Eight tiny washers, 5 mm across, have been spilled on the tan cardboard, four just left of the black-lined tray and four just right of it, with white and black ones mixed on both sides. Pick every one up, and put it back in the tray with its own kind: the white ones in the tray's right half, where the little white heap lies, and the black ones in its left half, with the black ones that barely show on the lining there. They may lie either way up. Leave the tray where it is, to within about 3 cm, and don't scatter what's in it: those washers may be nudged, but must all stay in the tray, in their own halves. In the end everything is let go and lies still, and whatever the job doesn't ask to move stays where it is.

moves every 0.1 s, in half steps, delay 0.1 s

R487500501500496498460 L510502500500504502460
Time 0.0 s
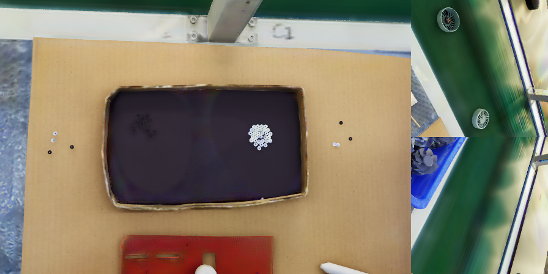C580 R685621282459558570586500550093e643602189 L412620281540559570587500451093e453601187

R473502502499494496460 L520504501499510506460
R442504500498486491460e494486459 L543508500499524514460e486476466
R419506501499478487460e495478445 L559510502497534522460e478464455
R392512496495464478460 L565516497493544527460
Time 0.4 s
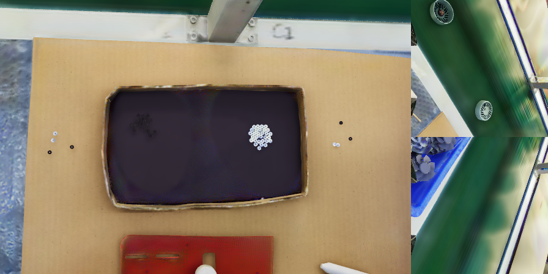C580 R678621283457560568583496556051e642601186 L417621282543562566581506442052e452599184

R372514499497454472465 L568516500495552530465
R364512501496444466479e521462458 L564516499496552532478e455450481
R364512499497442464491e544448464 L560516500496552532491e447440481
R369512496495438464500 L557520496494554533500
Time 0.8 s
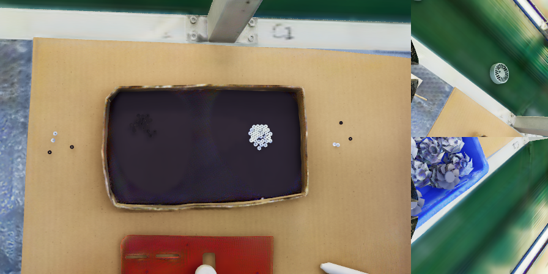C580 R653623283452571552558482579014e643595178 L430623282548573549554520418014e445592180

R373514495495438464500 L554520499494554532500
R379512499495438464500 L552520498494552532500e449448514
R379514499495438464500e590440553 L549520500496552532500e444440517
R379518499497438464500e600430580 L550524496494554532500
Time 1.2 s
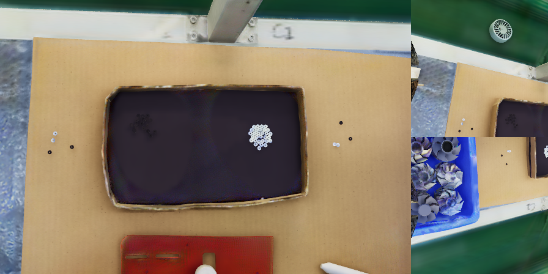C580 R629625284456585529514475596013e656586182 L440627283544585530515526405013e436583182

R380524495497436462500 L550526498494554532500
R380530495495436464500 L549526500496552532500
R379532497495436464500 L551528500496552532500e455446549
R381542497497438462500 L552532498494554532500e455440557
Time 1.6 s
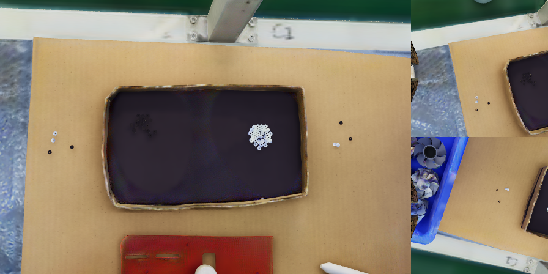C580 R606630284470595510469480593013e672574206 L449632283530594514474522406013e427574189

R370552503498434458500e411610684 L551536494494554532500
R355562503498432458500e377628682 L552544497495552530500
R341566508500430459500e361606686 L552548498495552530500
R362558507502440466500e378566661 L540544496496540524500
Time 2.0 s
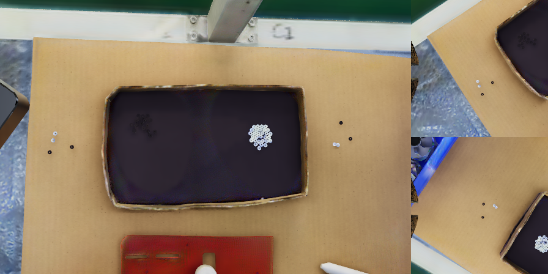C580 R590638283485599501442491581013e665583229 L458639284512599504439510421013e420562202

R393546506503454472500e405530627 L531538493496530517500
R443528504501476486500 L520528495495518511500
R478516505501492494500 L509518496498512508500
R491508502 L505510495499506504500
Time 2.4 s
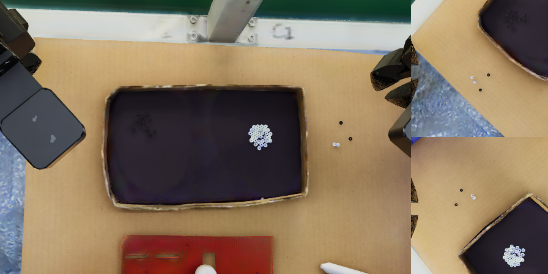C580 R573646284499600500423500564013e650590249 L464646284501600501425501434013e416550217

R496502499e502488515 L503504497
Re505486514
hold
hold
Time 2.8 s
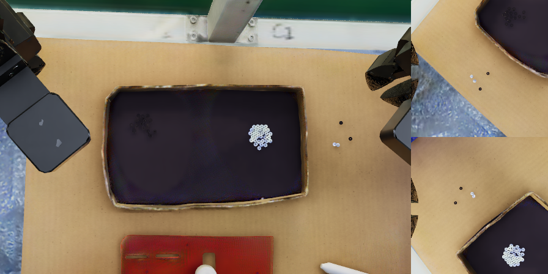C580 R572647284500600500423500563013e649589251 L464646284500600501424500435013e416548219

hold
R498518493500492500500 L504516484
R497538489500484500500 L509530471
R499562479498460500500 L518562443
R498574475498442500500e515474516 L523584423
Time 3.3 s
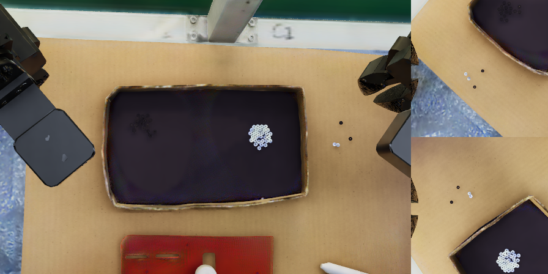C580 R571652283499600500416499554013e650589251 L465651280499600502424501435013e416549219

R503574478499444498500e509474523 L522584419
R504568484501448496500 L518572434
R504550491500470498500 L505548462e511456581
R503534497499488498500 L500534473495504503500
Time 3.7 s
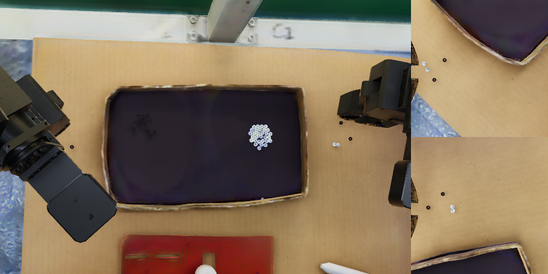C580 R570665279500600500402500520013e651586253 L469665269501600502425502434013e417545225

R500516500 L500516490
R498506501 L498506500
L497500503
L497500503
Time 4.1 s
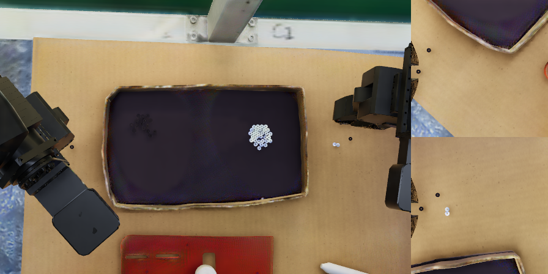C580 R570668278500600499401501517013e650586254 L470669266500600500424500435013e418543231

L497500503
L497500503
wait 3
R500504500 L500502502
R500506498 L500506500
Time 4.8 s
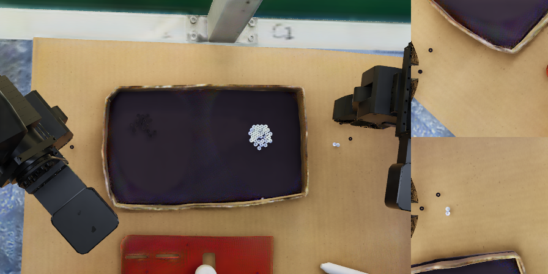C580 R570669279500600499401501517013e650586254 L469669267500600500424500435013e418543232

R501508496 L500508500
R501508496 L500508500
R501510496 L500508500
R500510498 L500508500
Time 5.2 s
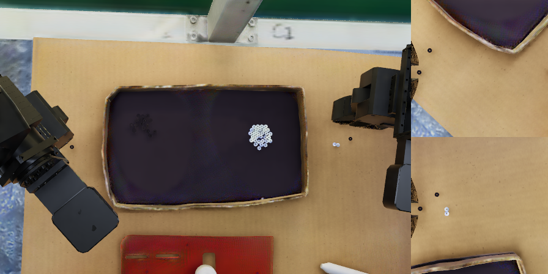C580 R570670279500600500401500517013e650587253 L469670267500600500424500435013e419543233

R500510498 L498510500
R500508498 L500508500
R500508498 L500506500
R500506498 L500504500
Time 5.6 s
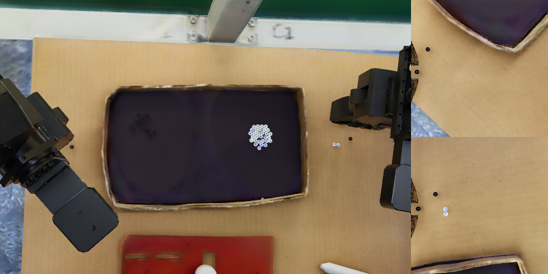C580 R570671279500600500401500517013e650587253 L469671267500600500424500435013e419543235

R500506498 L500504500
R499506498 L500506500
R499506496 L500506500
R501506496e503494505 L500504500
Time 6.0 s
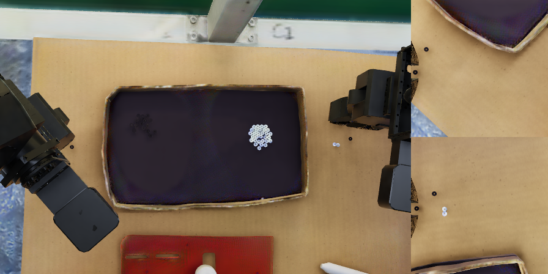C580 R570672279500600500401501517013e649587253 L469672267500600500424500435013e420543236

R500506498e503494505 L500504500
R504506501 L500504500
R502506500 L500506500
R502508499 L500506500
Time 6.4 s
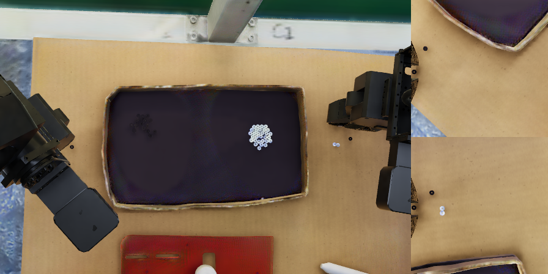C580 R570673278500600500401500516012e649587254 L469673267500600500424500435013e420543237

R500500500 L500500500
L500500500
R500498500
R502500499
hold
R504498499 L500498500
R507496498 L499498498
R507500498 L500500500
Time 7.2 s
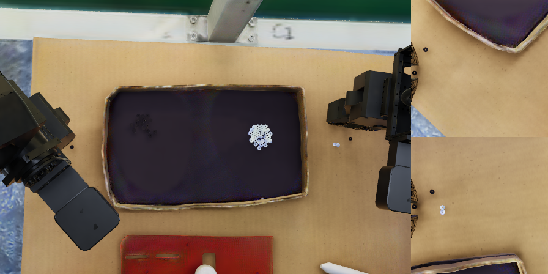C580 R570673278500600499401500516012e649587254 L469673267500600500424500435012e420543237

R504504499 L501506496
R502504500 L500504498
hold
L499504498
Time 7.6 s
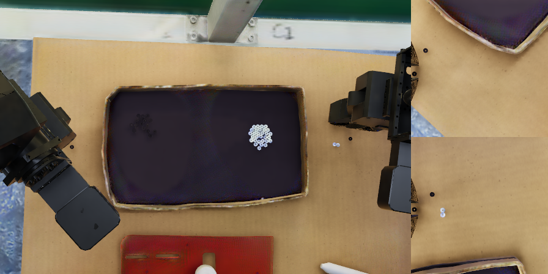C580 R571673278500600499401501516012e649586254 L470673267500600500424500435012e420543238

L499504498
L499502498
L497502497
L497504497
L497504497
L499502498
L499502498
L497504497
L497504497
L499502498
L499502498
L497504497
L497504497
L499502498
L499502498
L497500497
L497498497
L497500497
L500502500
L500504498498500501495
L500504500498500501495
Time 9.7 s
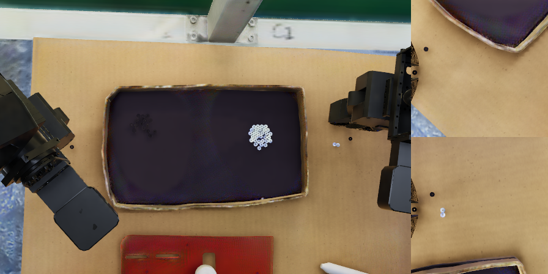C580 R571673278500600499401501516012e649586254 L469673267500600500424500435011e420543237

L499502498
L495502497
L495488495
L497476495
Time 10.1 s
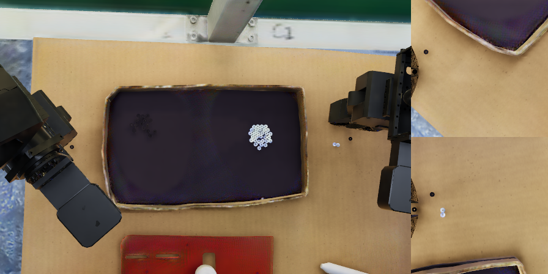C580 R571673278500600499401501516012e649586254 L469673267499600499424499435004e420543238

L504458501
L505446503
L507450504
L509462506e495588371
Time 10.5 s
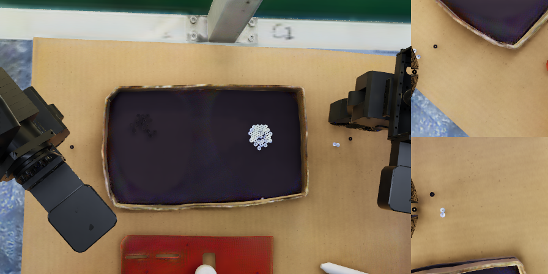C580 R571673278500600499401501516012e649586254 L468665266498600498424497436004e417545227

L511480507e503568414
L505492512505496495500
L500496506
Le500496502
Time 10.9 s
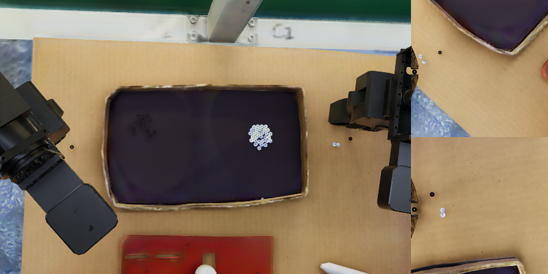C580 R571673278500600499401501516012e649586254 L469661267499600500424499435004e417555212

Le498494510
hold
hold
hold
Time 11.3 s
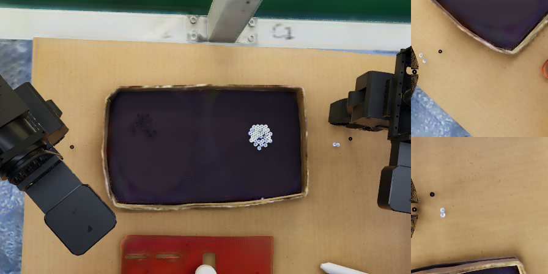C580 R571673278500600499401501516012e649586254 L469661267499600500424499435004e417554212

hold
hold
hold
R500500498501500502500 L504490501e500500500
R500496498 L510478500e500506490
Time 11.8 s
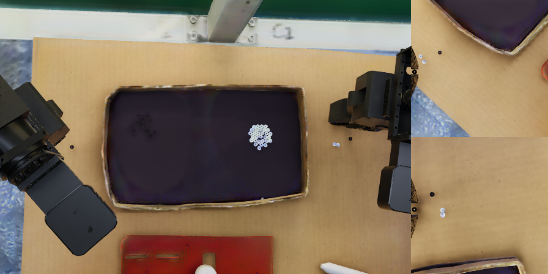C580 R570673278500600500401500516012e650586254 L469661267500600500424500435004e417553213

R502500499 L538478503499500496500
R500502500 L568482507500498492500
R500502500500500500494 L579496505500502492500
R500502500500500500494 L583510496500508492500e535452634
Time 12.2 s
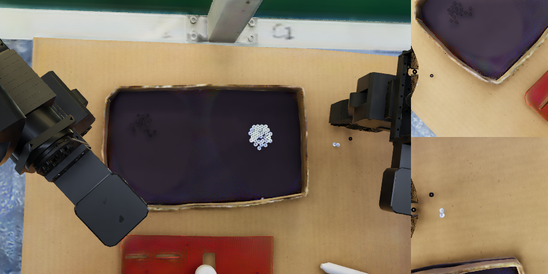C580 R571673278500600500401500516011e650586253 L479657269505600501426504433004e417545226

L586528495499504487500
L579536499499504487500
R498488500 L551538500500502494500
R498474500 L531536501499502498500
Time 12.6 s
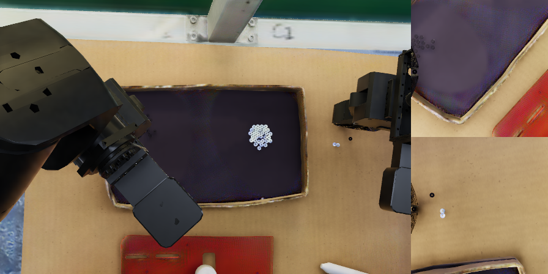C580 R571673278500600500401500516004e650586254 L495662269513599501425510435004e424542247

R500454502 L515528499
R500442506 L508520502
R499448506 L501510502
R499460506 L500504502
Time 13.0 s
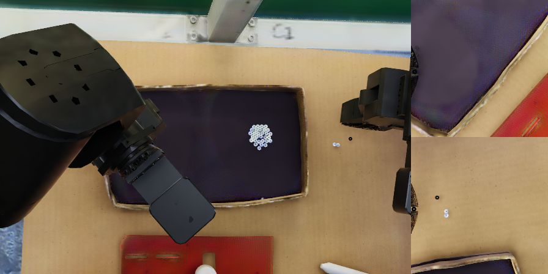C580 R571665277500600499401500516004e651584254 L498667269514599500424510435004e428544254

R501478504 L498502501
R500490506 L497502503
R501496504 L497502503
R501496504
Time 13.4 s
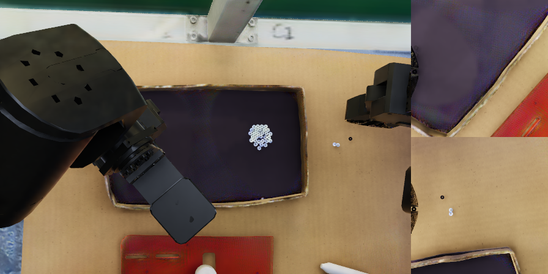C580 R571662278500600500401500516004e652583254 L498667269514599500424510435004e428545254

R501496502
R501496502
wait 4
R485494502 L500498500500500500508
R472488503 L500498500500500500508
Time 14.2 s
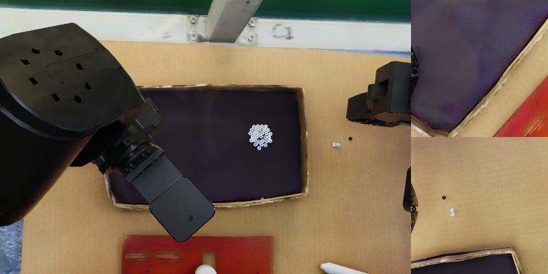C580 R571661278500600500401500516004e651584255 L498667269514599500425510435005e428545254

R435488506500500508500 L496492499500500500506
R407494508501500515500 L492486498
R389498506499498520500 L480476497501500502500
R386502503499498522500 L469466499501498504500
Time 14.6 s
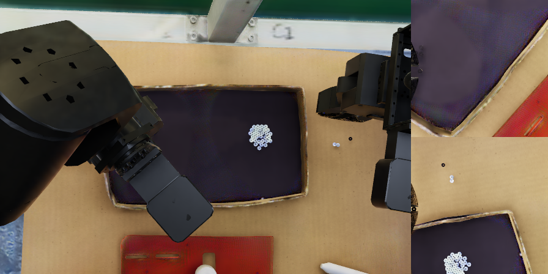C580 R557659279493600500402493516004e644587258 L497665269513599500424510435011e427543251

R387506499500500525500 L449464498500498508500
R386506496500500527500 L432466500499500512500
R387508491498500526500 L426488498499498512500
R387508491500500527500 L428506501501498513500
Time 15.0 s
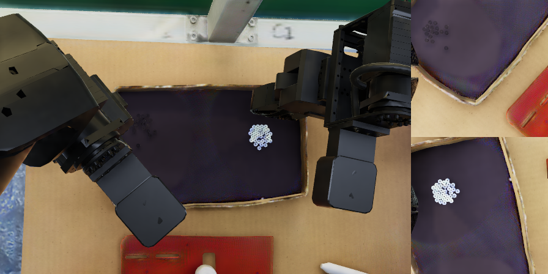C580 R534660280475597500404476516004e633592260 L486659269506600500424505436011e422540242

R390518485499500522500 L445528497500498510500
R395526482498500518500 L469538499499498506500e505508514
R418528482499500512500e442530484 L484536496
R442528486500500506500e454524485 L492528498499500504500
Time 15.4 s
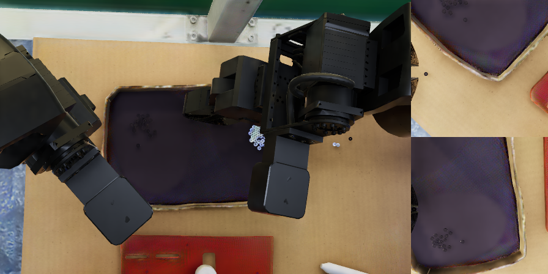C580 R512663278461592500409462517004e622597260 L477664269501600500424500435011e420541239

R462522488 L497520497
R475516492 L500514498
R489510493 L500508500
R495504495
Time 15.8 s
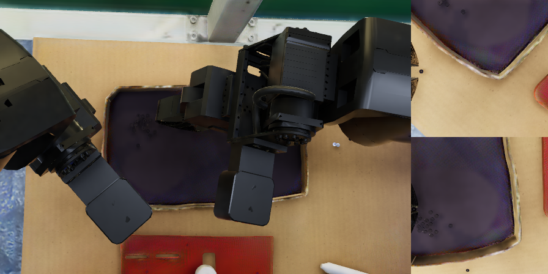C580 R506666277459591500410460517004e616600258 L477668268499600499424499435011e422542242

R497502495
R497502495
R497502495
R497502495
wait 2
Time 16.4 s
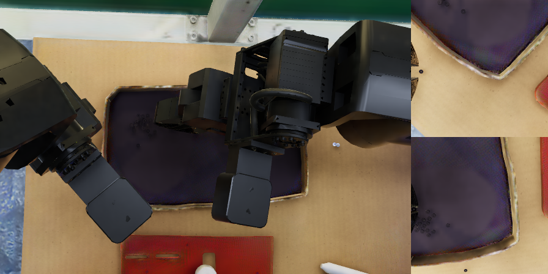C580 R505667276459591500410460517004e616600258 L476668268499600499424499435011e422542243

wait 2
R500500500500500500508 L500506500
R500498500500500500508 L500510500
R515492499500500500507 L498514500
R529486499 L500514500
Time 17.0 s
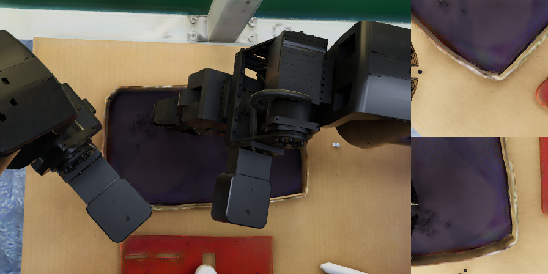C580 R505667276459591500410460517008e616600258 L476669269499600500424499435011e423542244

R566476498500500494500 L500514500
R593466498499500487500 L500514500
R615468500500500482500 L498512500
R626472500501500480500 L499510498
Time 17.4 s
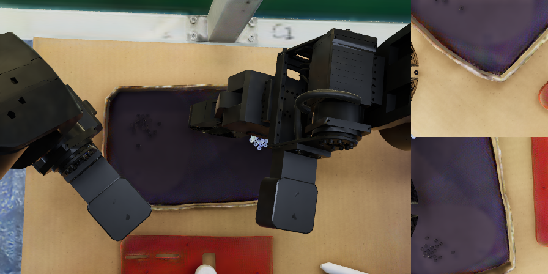C580 R520662275465594499407466516011e627598257 L476672269499600500424499435011e424543246

R630482497502500476500 L500506498500500500495
R632488500502500474500e567478478 L500502500500500500495
R630490497500500473500e566476475
R633492496500502473500 L499502498
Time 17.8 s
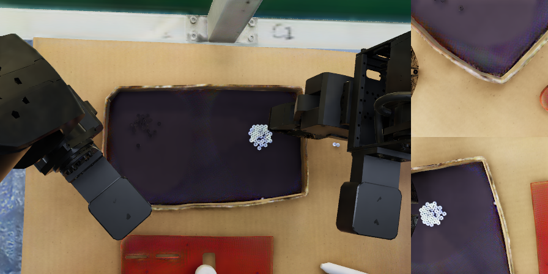C580 R546659274483598500403483516011e641593254 L477673269500600500424500435004e424544247

R623506495501500478500 L499488498
R614520495500500482500 L499476496
R579536499501500488500 L501456496
R544544497500500494500 L503446497
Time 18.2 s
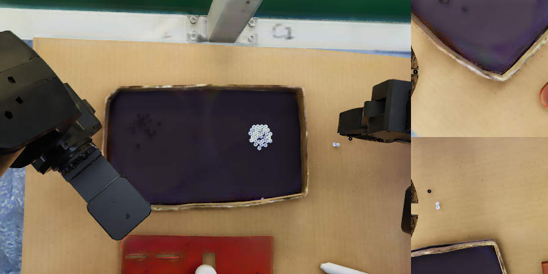C580 R570662273497600500401497516011e653587250 L476670269499600500424499435003e423543244

R518538494 L504452501
R511526499 L504462501
R502512499 L502480499
R500504500 L504492499
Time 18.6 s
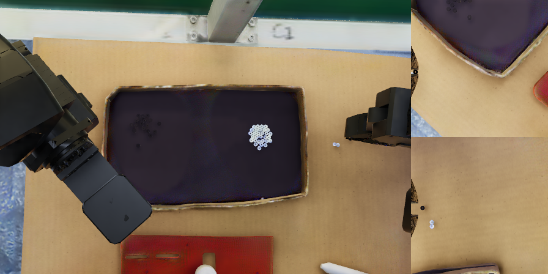C580 R574668273499600500401499516011e654586248 L476662269499600500424499435003e420541237

hold
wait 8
R502508500 L506494500
R502518499 L512488501
R502522499 L536490505500512500500
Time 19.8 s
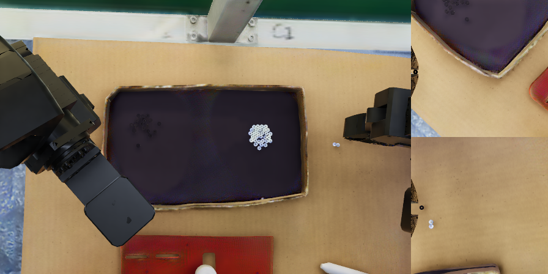C580 R574669273499600500401499516011e654587248 L477660268499600499424499435003e420540237

R501522496 L556496506502522500500
R500516498 L573504506502532499500
R500514498 L578510501500536498500
R500508498500500500495 L569520503500534500500
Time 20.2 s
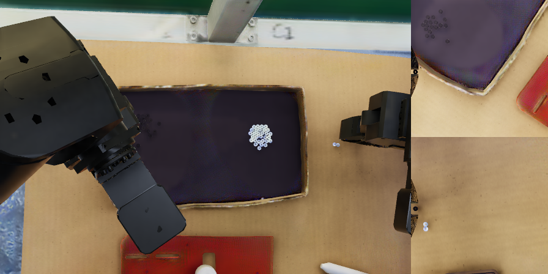C580 R574673273499600500401499516011e654588247 L488660269500600500415500448003e426539250

R502504499500500500495 L561528505500530500500
R502504499 L542528504500520500500
R502502499 L530526503500512500500
R502488499 L516522502
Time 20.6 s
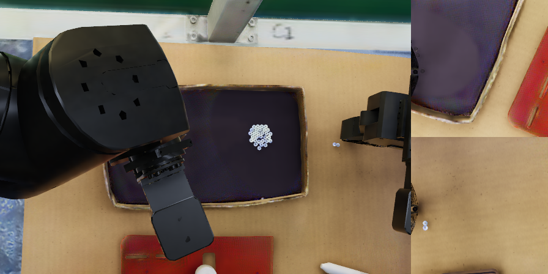C580 R573673273499600500401499516004e654588247 L498665269500600500407500463003e436541263

R503476497 L512516503
R502456500 L505510503
R503444505 L503504505
R500450506 L501502504
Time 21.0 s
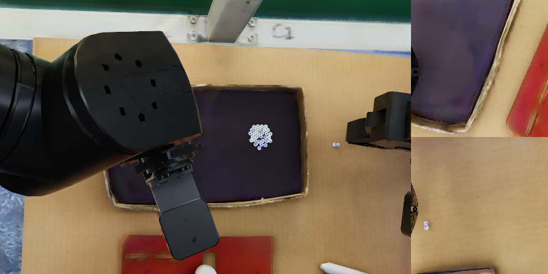C580 R574668272499600499401499516004e655587248 L500667269500600500406499465003e438543266

R500462506 L501500504
R503480505 L501500504
R503492505 L501500504
R503498503
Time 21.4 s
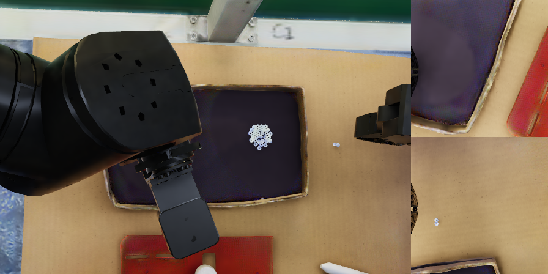C580 R573662272499600500401499516004e655585248 L500667269500600500406499465003e438543266

R503498503
R501498502
R501498502
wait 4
R488492505 L500500500500500500508
R475486510 L500498500500500500508
R433488520502494507500 L496492501500500500507
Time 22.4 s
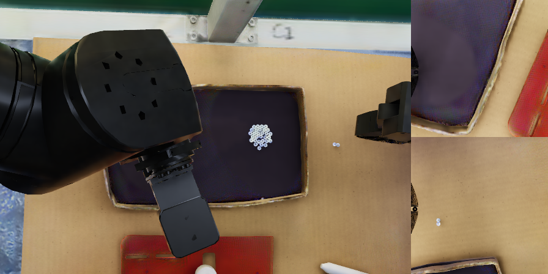C580 R572661273499600500401499516004e654586250 L500667270500600500406500465006e438543266

R404494528503490513500 L489484501
R388500526503484519500 L471470501
R388504522503480521500 L454460501500502500500
R386506513502480523500 L431460505500504500500
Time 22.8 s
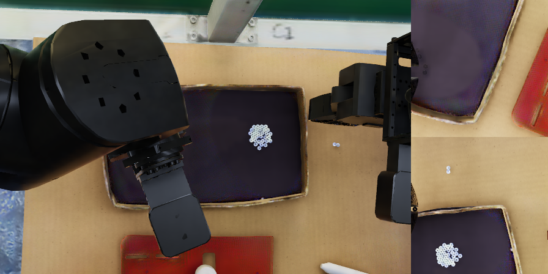C580 R554659278489599501401489508004e644590256 L497663270500600500406500466011e434539261

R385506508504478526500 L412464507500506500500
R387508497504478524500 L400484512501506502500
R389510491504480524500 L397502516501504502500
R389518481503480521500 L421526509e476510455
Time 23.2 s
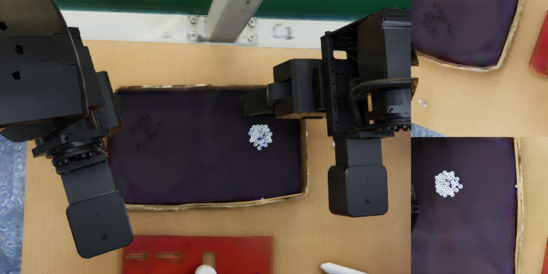C580 R530660279471596501405471492004e632593261 L480658272500600500404500472011e425533247

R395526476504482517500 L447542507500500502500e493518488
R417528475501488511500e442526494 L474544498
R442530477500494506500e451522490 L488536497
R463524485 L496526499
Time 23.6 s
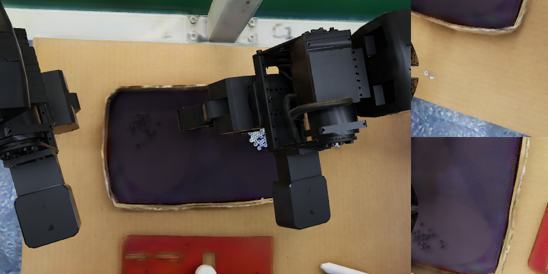C580 R511664276460592500410461482003e621596262 L471665273499600500404499472011e423535244

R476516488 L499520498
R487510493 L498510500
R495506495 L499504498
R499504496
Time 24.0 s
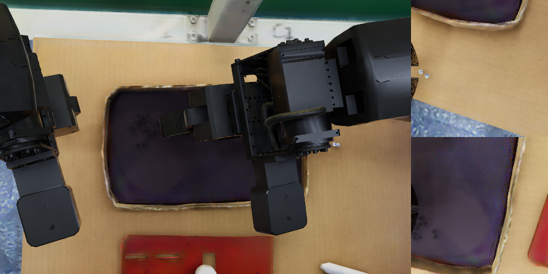C580 R507666274459591500410460482003e617598261 L471668273499600500404499472011e424536246

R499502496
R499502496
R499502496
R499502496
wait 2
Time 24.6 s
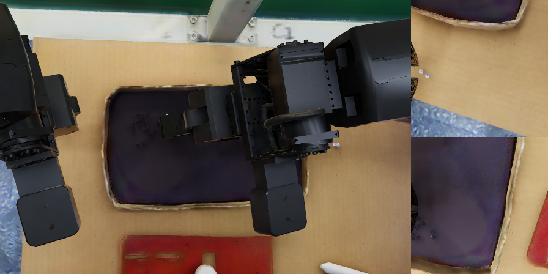C580 R507667274459591500410460482003e617598261 L471668273499600500404499473011e424536246

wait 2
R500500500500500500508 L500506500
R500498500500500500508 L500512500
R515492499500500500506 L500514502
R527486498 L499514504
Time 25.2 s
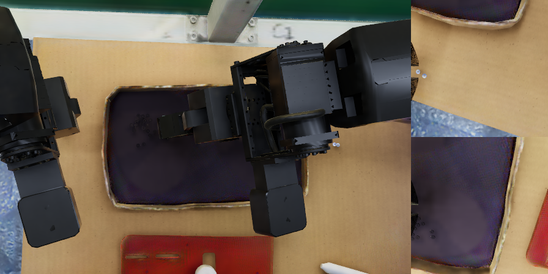C580 R507666274459591500410460482009e617597262 L471670272499600500404499472011e424537247

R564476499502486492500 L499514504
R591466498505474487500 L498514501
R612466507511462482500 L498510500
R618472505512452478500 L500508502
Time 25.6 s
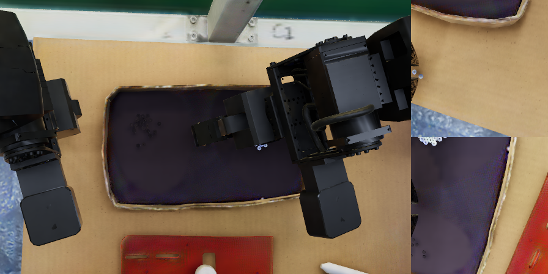C580 R521662271465594496411466469010e625593264 L471672272499600500404499472011e425538249

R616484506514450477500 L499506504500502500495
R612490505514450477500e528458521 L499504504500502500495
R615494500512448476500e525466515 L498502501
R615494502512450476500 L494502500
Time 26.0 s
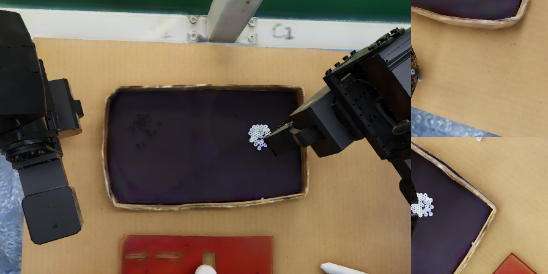C580 R544659270483598494426483435010e633583269 L472673273500600500404500474004e426538250

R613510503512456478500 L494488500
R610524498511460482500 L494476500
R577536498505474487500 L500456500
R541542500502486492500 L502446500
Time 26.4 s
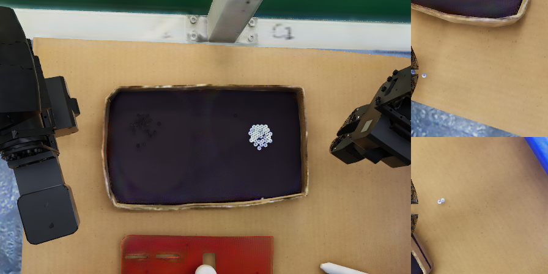C580 R565662270498600499447498415010e637579270 L470670273499600499404499474004e425537248

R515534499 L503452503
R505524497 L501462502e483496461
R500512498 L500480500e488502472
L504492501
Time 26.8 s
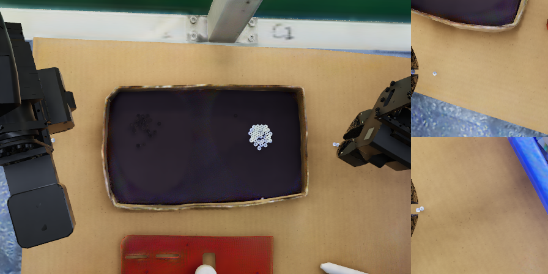C580 R569668270500600499451499413010e638580269 L470662273499600500404499473004e422534241

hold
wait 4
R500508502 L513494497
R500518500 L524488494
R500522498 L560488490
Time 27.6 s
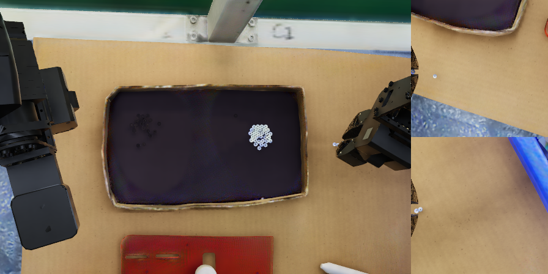C580 R569669270500600499451499413010e638581268 L472660272499600500404499473004e422535241

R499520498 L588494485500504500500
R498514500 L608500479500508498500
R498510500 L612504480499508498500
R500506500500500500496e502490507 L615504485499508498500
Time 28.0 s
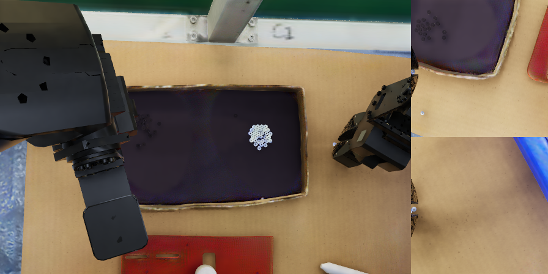C580 R569673270500600499451499413010e637583267 L489659271499600501404499474004e428536253

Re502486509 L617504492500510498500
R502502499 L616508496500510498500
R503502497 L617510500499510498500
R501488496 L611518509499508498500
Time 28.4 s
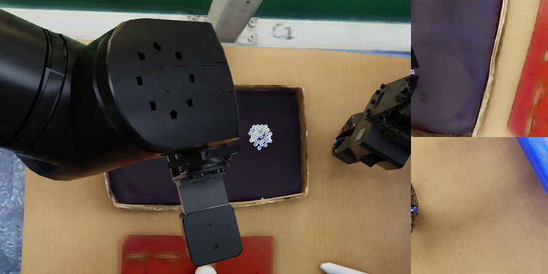C580 R569673271500600499451499413004e637581269 L510660270499600500402499478004e443542270

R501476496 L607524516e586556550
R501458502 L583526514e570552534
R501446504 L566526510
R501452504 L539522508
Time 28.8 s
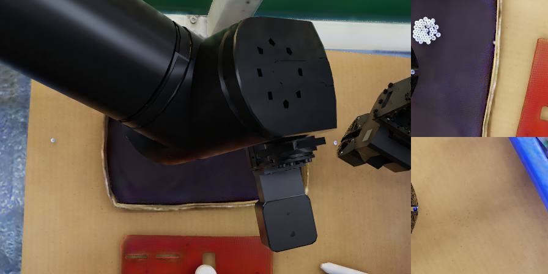C580 R569667270500600498451499413004e638579270 L529665272500600500402500481004e458551279

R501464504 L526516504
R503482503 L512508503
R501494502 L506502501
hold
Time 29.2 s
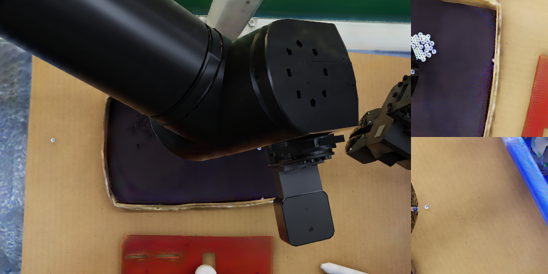C580 R569661270500600499451499413004e639575271 L533667273500600500402500481004e462554281

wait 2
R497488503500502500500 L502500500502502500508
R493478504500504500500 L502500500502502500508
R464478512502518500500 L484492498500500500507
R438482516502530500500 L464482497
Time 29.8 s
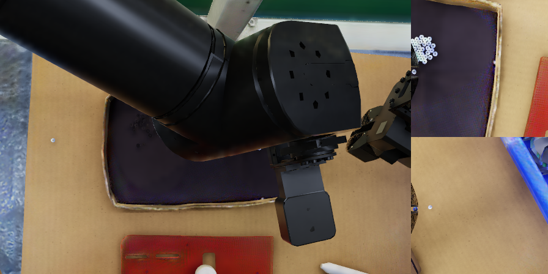C580 R567659271500600499448499415004e638575272 L533667273500600501402500482010e461553280

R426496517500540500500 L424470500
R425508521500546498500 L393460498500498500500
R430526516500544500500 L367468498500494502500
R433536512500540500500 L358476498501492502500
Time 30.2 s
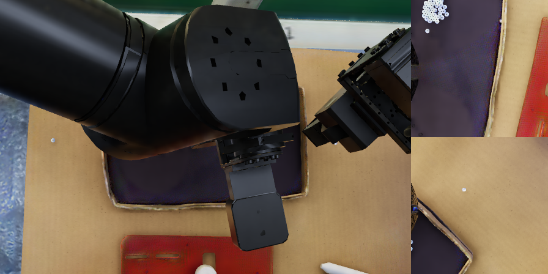C580 R553659275500600500425500434004e630578274 L517661272501600500402501481011e447545273

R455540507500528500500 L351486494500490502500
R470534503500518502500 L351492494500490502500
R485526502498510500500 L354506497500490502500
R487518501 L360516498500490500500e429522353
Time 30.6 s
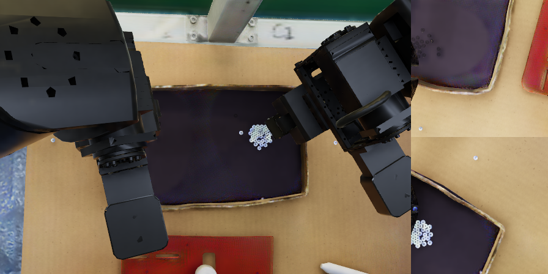C580 R545666277500600500414501449004e624583273 L488659271500600500403499477011e427538251

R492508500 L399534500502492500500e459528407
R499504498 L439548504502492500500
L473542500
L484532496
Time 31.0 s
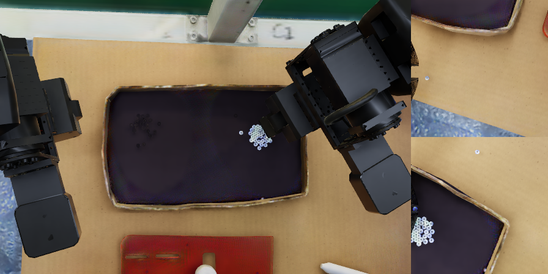C580 R544667277501600500414501450004e623584273 L471665271500600501404500473011e420541236

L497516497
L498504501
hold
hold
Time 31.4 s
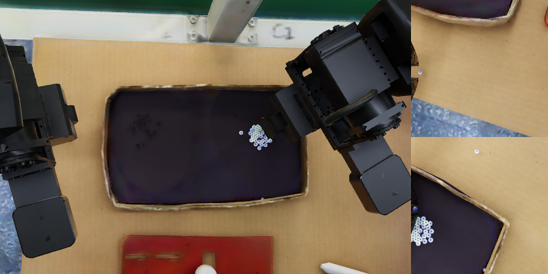C580 R544667277501600500414500450004e623584272 L470668270499600500404499473011e420541239

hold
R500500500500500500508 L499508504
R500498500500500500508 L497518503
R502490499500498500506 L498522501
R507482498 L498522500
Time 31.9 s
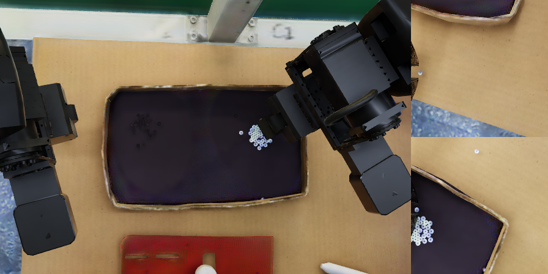C580 R544667276501600499414500449010e623584273 L470670271500600500404500473011e421541240

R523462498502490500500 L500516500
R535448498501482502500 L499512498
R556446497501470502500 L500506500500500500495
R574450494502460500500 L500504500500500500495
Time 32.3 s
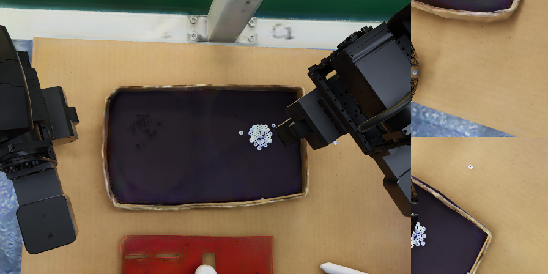C580 R550660274500600499420499440011e628580273 L470673271499600500404499473011e422542243

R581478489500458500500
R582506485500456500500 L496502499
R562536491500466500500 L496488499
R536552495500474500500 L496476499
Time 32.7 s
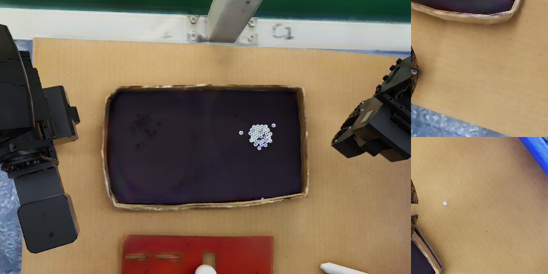C580 R565658272500600499442499419011e637575273 L470673271499600500404500473004e422542242

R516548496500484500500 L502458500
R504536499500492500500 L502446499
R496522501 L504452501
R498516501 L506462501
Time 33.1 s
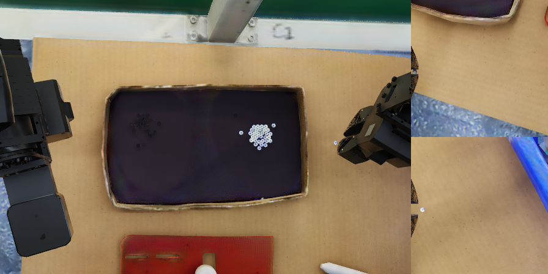C580 R568667271500600499451499413011e638578270 L470665271499600500404499473004e419541236

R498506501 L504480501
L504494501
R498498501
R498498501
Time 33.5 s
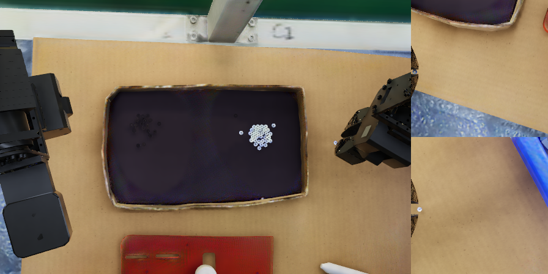C580 R568669271500600499451499413011e637579270 L470661271499600500404499473004e418541231

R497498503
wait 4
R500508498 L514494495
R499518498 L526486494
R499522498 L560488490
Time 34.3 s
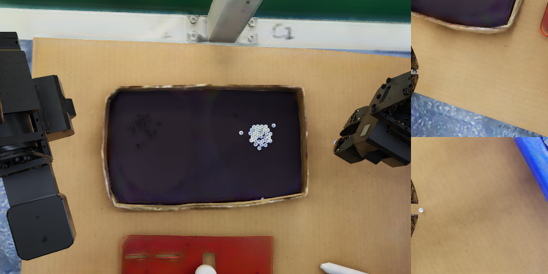C580 R568669271500600500451499413011e637580270 L472660271499600500404499473004e419541233

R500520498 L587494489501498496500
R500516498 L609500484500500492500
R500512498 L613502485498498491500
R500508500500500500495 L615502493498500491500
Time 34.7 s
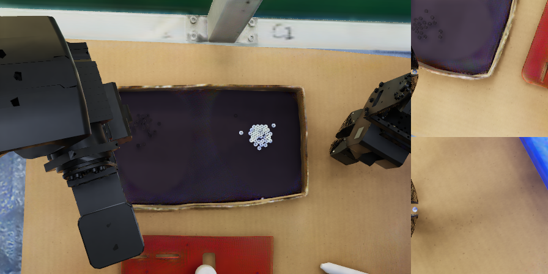C580 R568673271500600499451499413011e636581269 L486659269502600501405502470004e423539244

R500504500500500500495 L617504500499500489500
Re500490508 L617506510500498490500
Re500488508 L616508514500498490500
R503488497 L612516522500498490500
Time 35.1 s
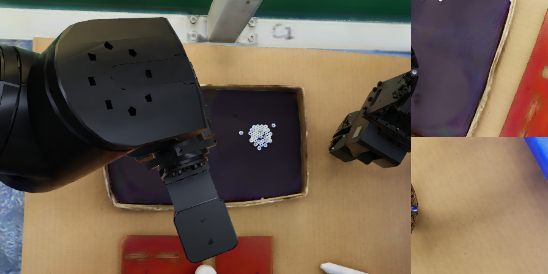C580 R568673271499600499451499413004e636581269 L511660270509600500406508467004e436544263

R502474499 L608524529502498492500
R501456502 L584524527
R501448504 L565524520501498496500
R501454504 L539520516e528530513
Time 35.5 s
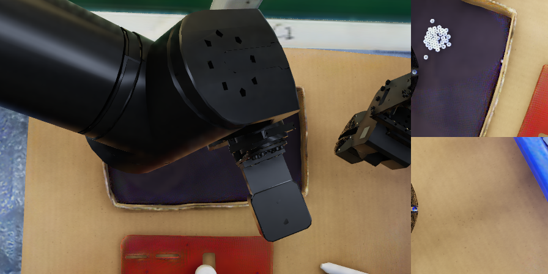C580 R568667270500600499451499413004e637578271 L529665274513599500407512465004e449552274

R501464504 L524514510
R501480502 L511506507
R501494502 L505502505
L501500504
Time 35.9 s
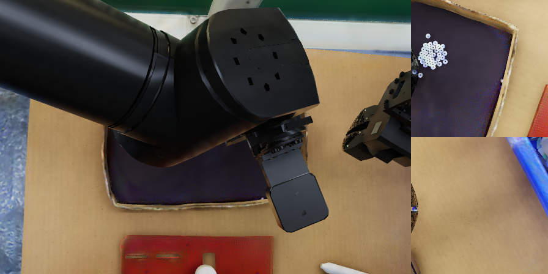C580 R568661271500600499451499413004e638574272 L533667275514599500407513465004e453556276

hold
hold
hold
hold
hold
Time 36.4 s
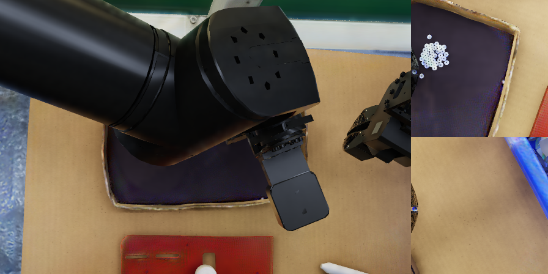C580 R568661271500600499451499413004e638574273 L533667276514599501407513465004e453556276

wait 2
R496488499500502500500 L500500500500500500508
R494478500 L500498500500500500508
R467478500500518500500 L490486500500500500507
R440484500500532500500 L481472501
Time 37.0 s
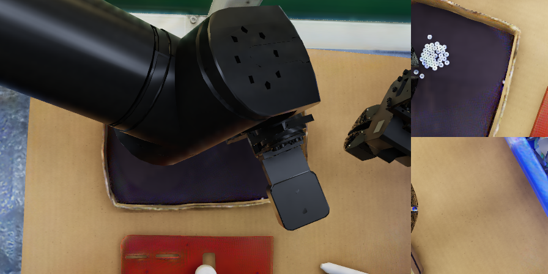C580 R566659271500600499448499415004e637573273 L533667276514599501407513465010e452555275

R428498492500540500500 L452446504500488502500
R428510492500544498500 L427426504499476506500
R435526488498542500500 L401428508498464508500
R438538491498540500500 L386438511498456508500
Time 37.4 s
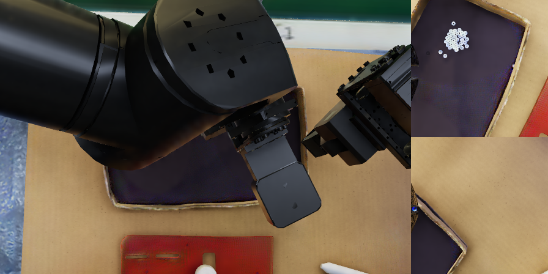C580 R553659271500600500425500434004e631578274 L522656277511599501412510454011e442549268

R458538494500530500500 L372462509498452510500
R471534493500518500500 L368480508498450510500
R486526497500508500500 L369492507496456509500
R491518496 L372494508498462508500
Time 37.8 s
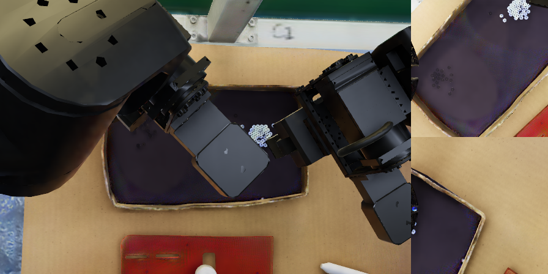C580 R545666270500600501414500449004e626584271 L497649278503600501430503428011e426544250

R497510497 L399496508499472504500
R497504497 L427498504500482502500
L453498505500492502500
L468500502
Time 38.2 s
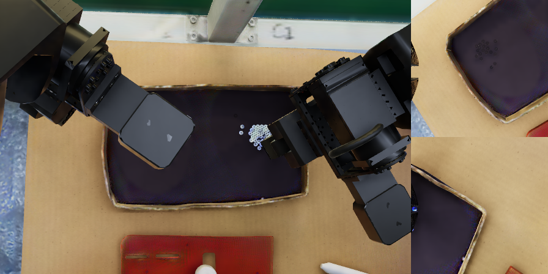C580 R544667270500600501414500449004e625585271 L479648279500600500443500418011e419545233

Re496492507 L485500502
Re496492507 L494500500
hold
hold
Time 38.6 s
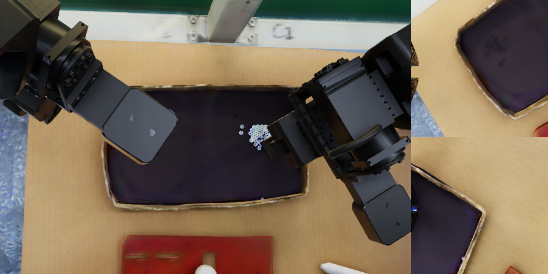C580 R544668270500600501414500449004e625584272 L476648280500600500444500417011e418545230

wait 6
R500500500498500500508 L511502499
R500498500500500500508 L521506499
R507484506500504500507 L548512497500512500500
R513472505500508500500 L565514497500520500500
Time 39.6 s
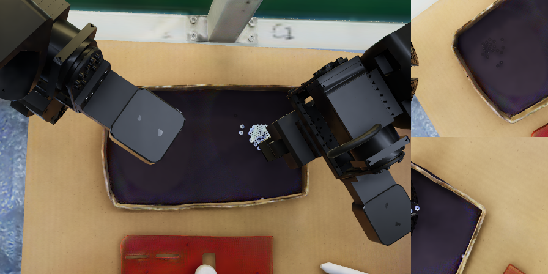C580 R544667269500600500414500449009e625584272 L479649280500600500443500418011e419545234

R523452516500530500500 L583518498500534500500
R531440518500550500500 L593522498500544500500
R537444517500558500500 L593522498500550500500
R536454513500556502500e552490480 L587520499500550500500
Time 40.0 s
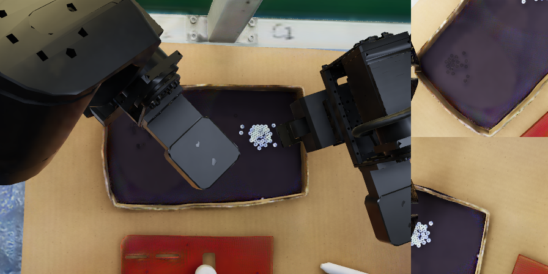C580 R549658273501600500404501473011e633583270 L495653279500600500425500434011e427544252

R538464514500556502500e550486481 L582520500500548502500
R543470519500558500500 L582520502500548502500
R547478520500558500500 L586522503500548500500
R549484520500558500500 L590524504500548500500
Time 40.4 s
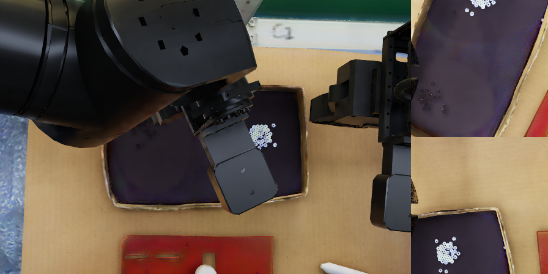C580 R557651276500600500401500515011e642582265 L511657279499600500407499464011e441544268

R554490522498558500500e538488479 L584524502500540500500
R556494522498558500500e538482481 L576522502500530500500
R558496525500546500500 L555520501500516500500
R552498521500536500500 L543516500500508498500
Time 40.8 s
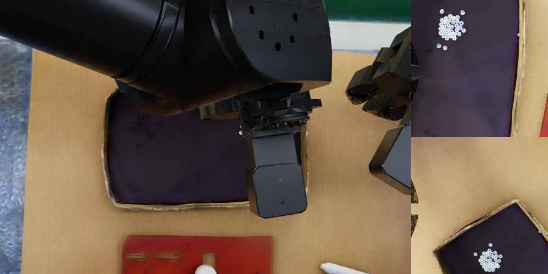C580 R568649281500600500416500554011e649580260 L526661279498600500401498488011e456546279

R539498518500520500500 L529510499
R524498512e518476500 L520506501
R511498505e511478507 L512504501
R507498504 L506502501
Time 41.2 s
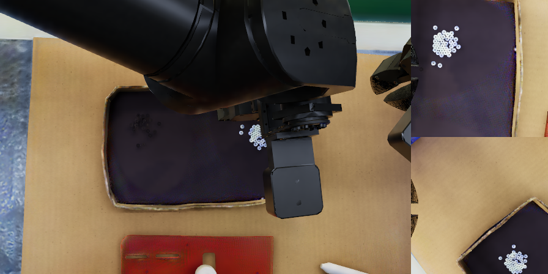C580 R575649284499600500423500563011e654577258 L531663279499600500400499490011e460549281

L504500501
L504500501
L504500501
L504500501
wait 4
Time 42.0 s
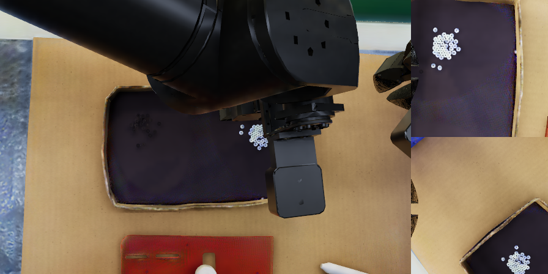C580 R575648284500600500423500563011e655576258 L531663279499600500400499490011e461549281

L500504500
L500508500
L498510500
L498510500
L496508499
L498508500
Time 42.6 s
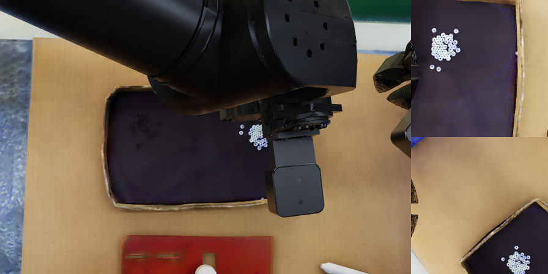C580 R575649284500600500423500563011e655576258 L532665279500600500401500490011e461550281

L498508500
L498510500
L496510499
L497508497
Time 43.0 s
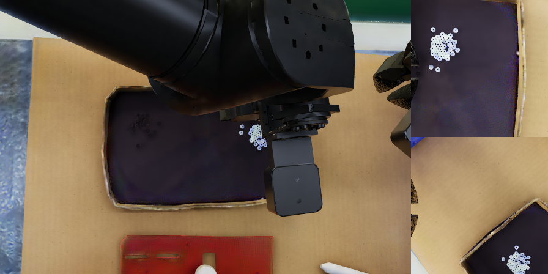C580 R575649284500600500423500563011e655576258 L532666280500600500401500490011e462551281

L497506497
L498506500
L498506500
L499506498
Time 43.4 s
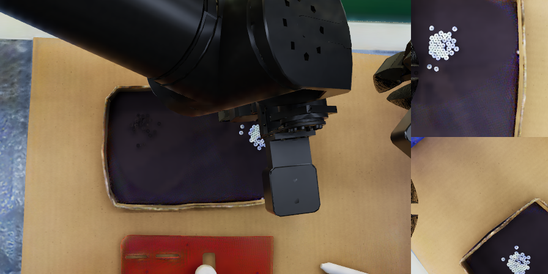C580 R575649284500600500423500563011e655576258 L532667280500600500401500490011e462551281

L499506498
L498506500
L496506499
L496506499
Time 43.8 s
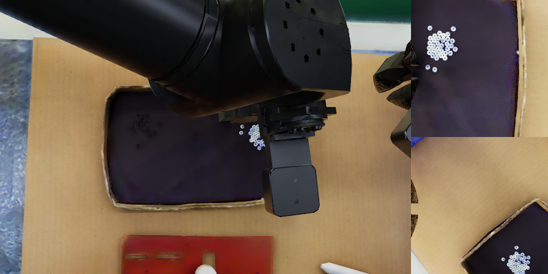C580 R575649284500600500423500563011e655576258 L532668280500600500401500490011e462552281

L496506499
L498506500
L500500500
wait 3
L496498499
L494494499
L496496499
hold
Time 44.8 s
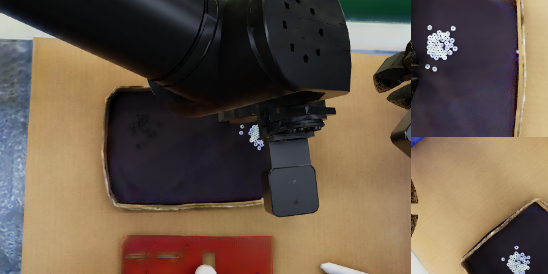C580 R575649284500600500423500563011e655576258 L532668279500600500400500490011e462552281

L496504499
L496506499
L496506499500500502495
L499504498500502502495
L499502498
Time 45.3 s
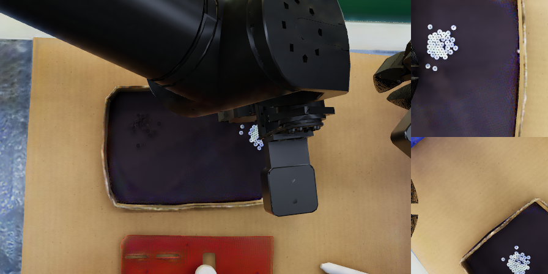C580 R575649284500600500423500563011e655576258 L532668280499600500400499490008e462552281

L494502499
L494490499
L494478499
L498464500
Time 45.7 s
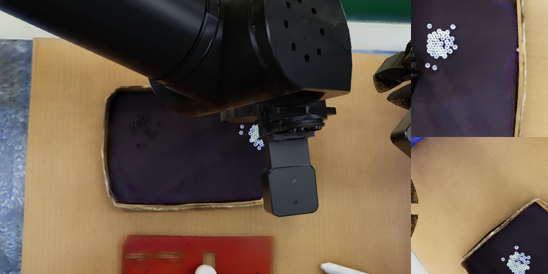C580 R575649284500600500423500563011e655576258 L531667279499600500400499491004e462551281

L502454500
L504458501
L504466501
L502482500
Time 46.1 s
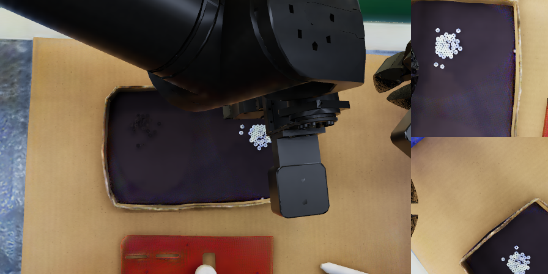C580 R575649284500600500423500563011e655576258 L531660279498600500400498491004e460547281

L500492500
hold
hold
L481500495
L461502490
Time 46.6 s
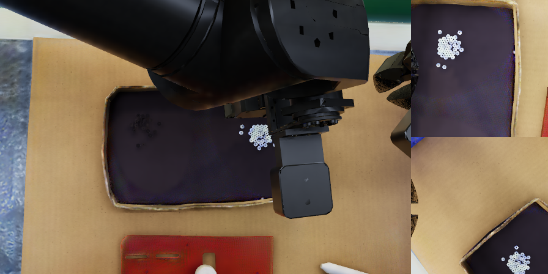C580 R575649284500600500423500563011e655576258 L531659279499600500400499491004e458546280

L422512483500506498500
L395520474500512498500
L395530474498510501500
L417536477498506501500
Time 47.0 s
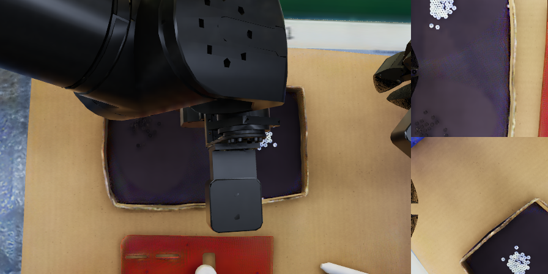C580 R575649284500600500423500563011e655576258 L516661276500600501400500497004e448543274

L449532489
L469526492
L490514498
L495506497
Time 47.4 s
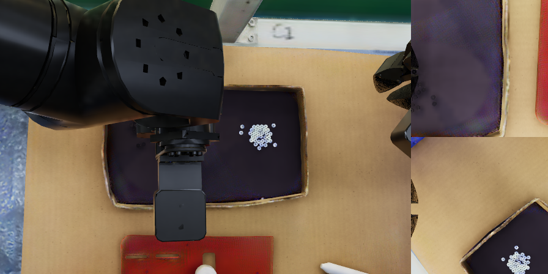C580 R575649284500600500423500563011e655576258 L507667274500600501400500499004e443543270

hold
hold
L498500500500500500508
L498500500500500500508
L494486500500498500506
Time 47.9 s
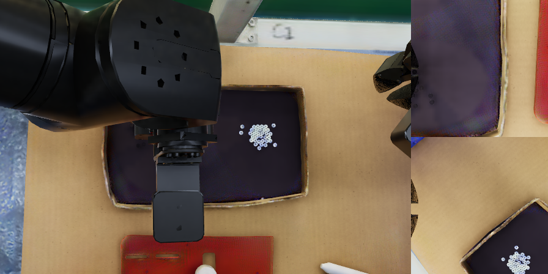C580 R575649284500600500423500563011e655576258 L507667274500600500400500499007e442543270

L489472501500494498500
L476448504500474498500
L464434505500454500500
L460438511500444500500
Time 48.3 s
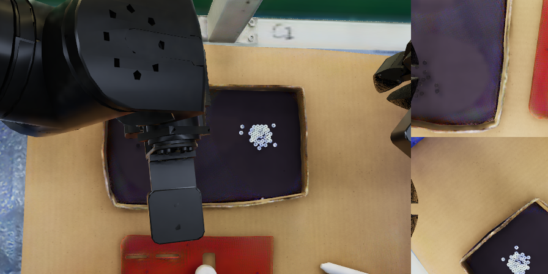C580 R575649284500600500423500563011e655576258 L503660274500600500401500486011e437541264

L460446511500442498500
L453460513502442499500
L448468512502442499500
L439480512500442498500
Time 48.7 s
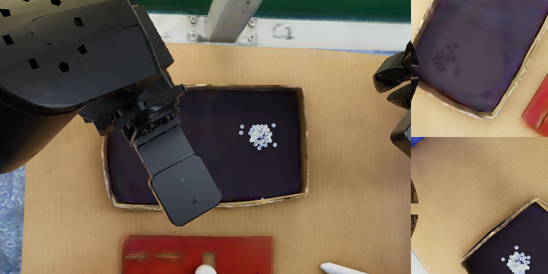C580 R575649284500600500423500563011e655576258 L493651276500600500415500447011e426540249

L433488514500442498500
L437492513500454500500
L444494511500466500500
L461496509500482500500
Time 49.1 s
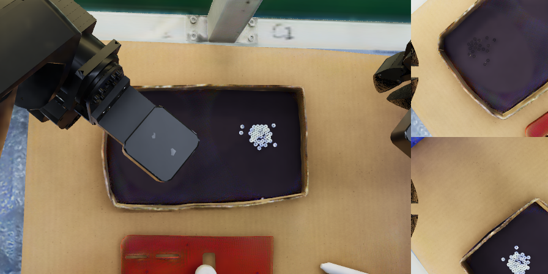C580 R575649284500600500423500563011e655576258 L481649279500600500439500421011e419543236

L472498505500492500500
L487500503
L493500502
hold
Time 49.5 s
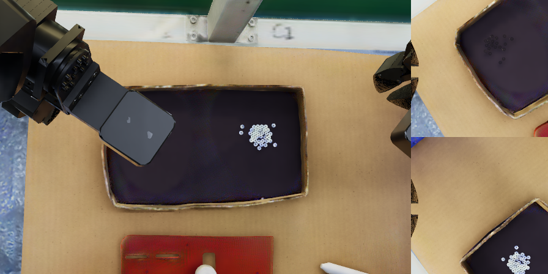C580 R575649284500600500423500563011e655576258 L476649280500600500443500418011e418544230

hold
hold
hold
hold
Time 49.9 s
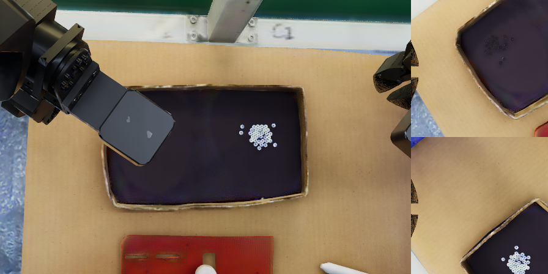C580 R575649284500600500423500563011e655576258 L476649280500600500443500418011e418544230

hold
hold
hold
hold
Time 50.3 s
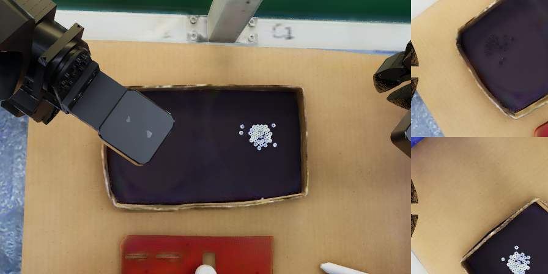C580 R575649284500600500423500563011e655576258 L476648280500600500443500418011e418544230

hold
hold
hold
hold
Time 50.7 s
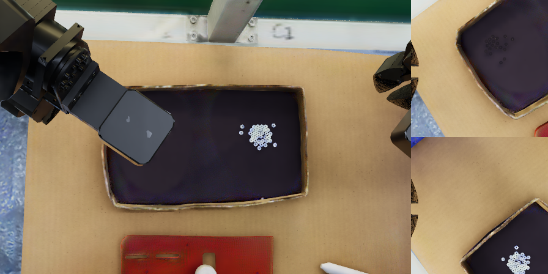C580 R575649284500600500423500563011e655576258 L476648280500600500443500418011e418544230

done
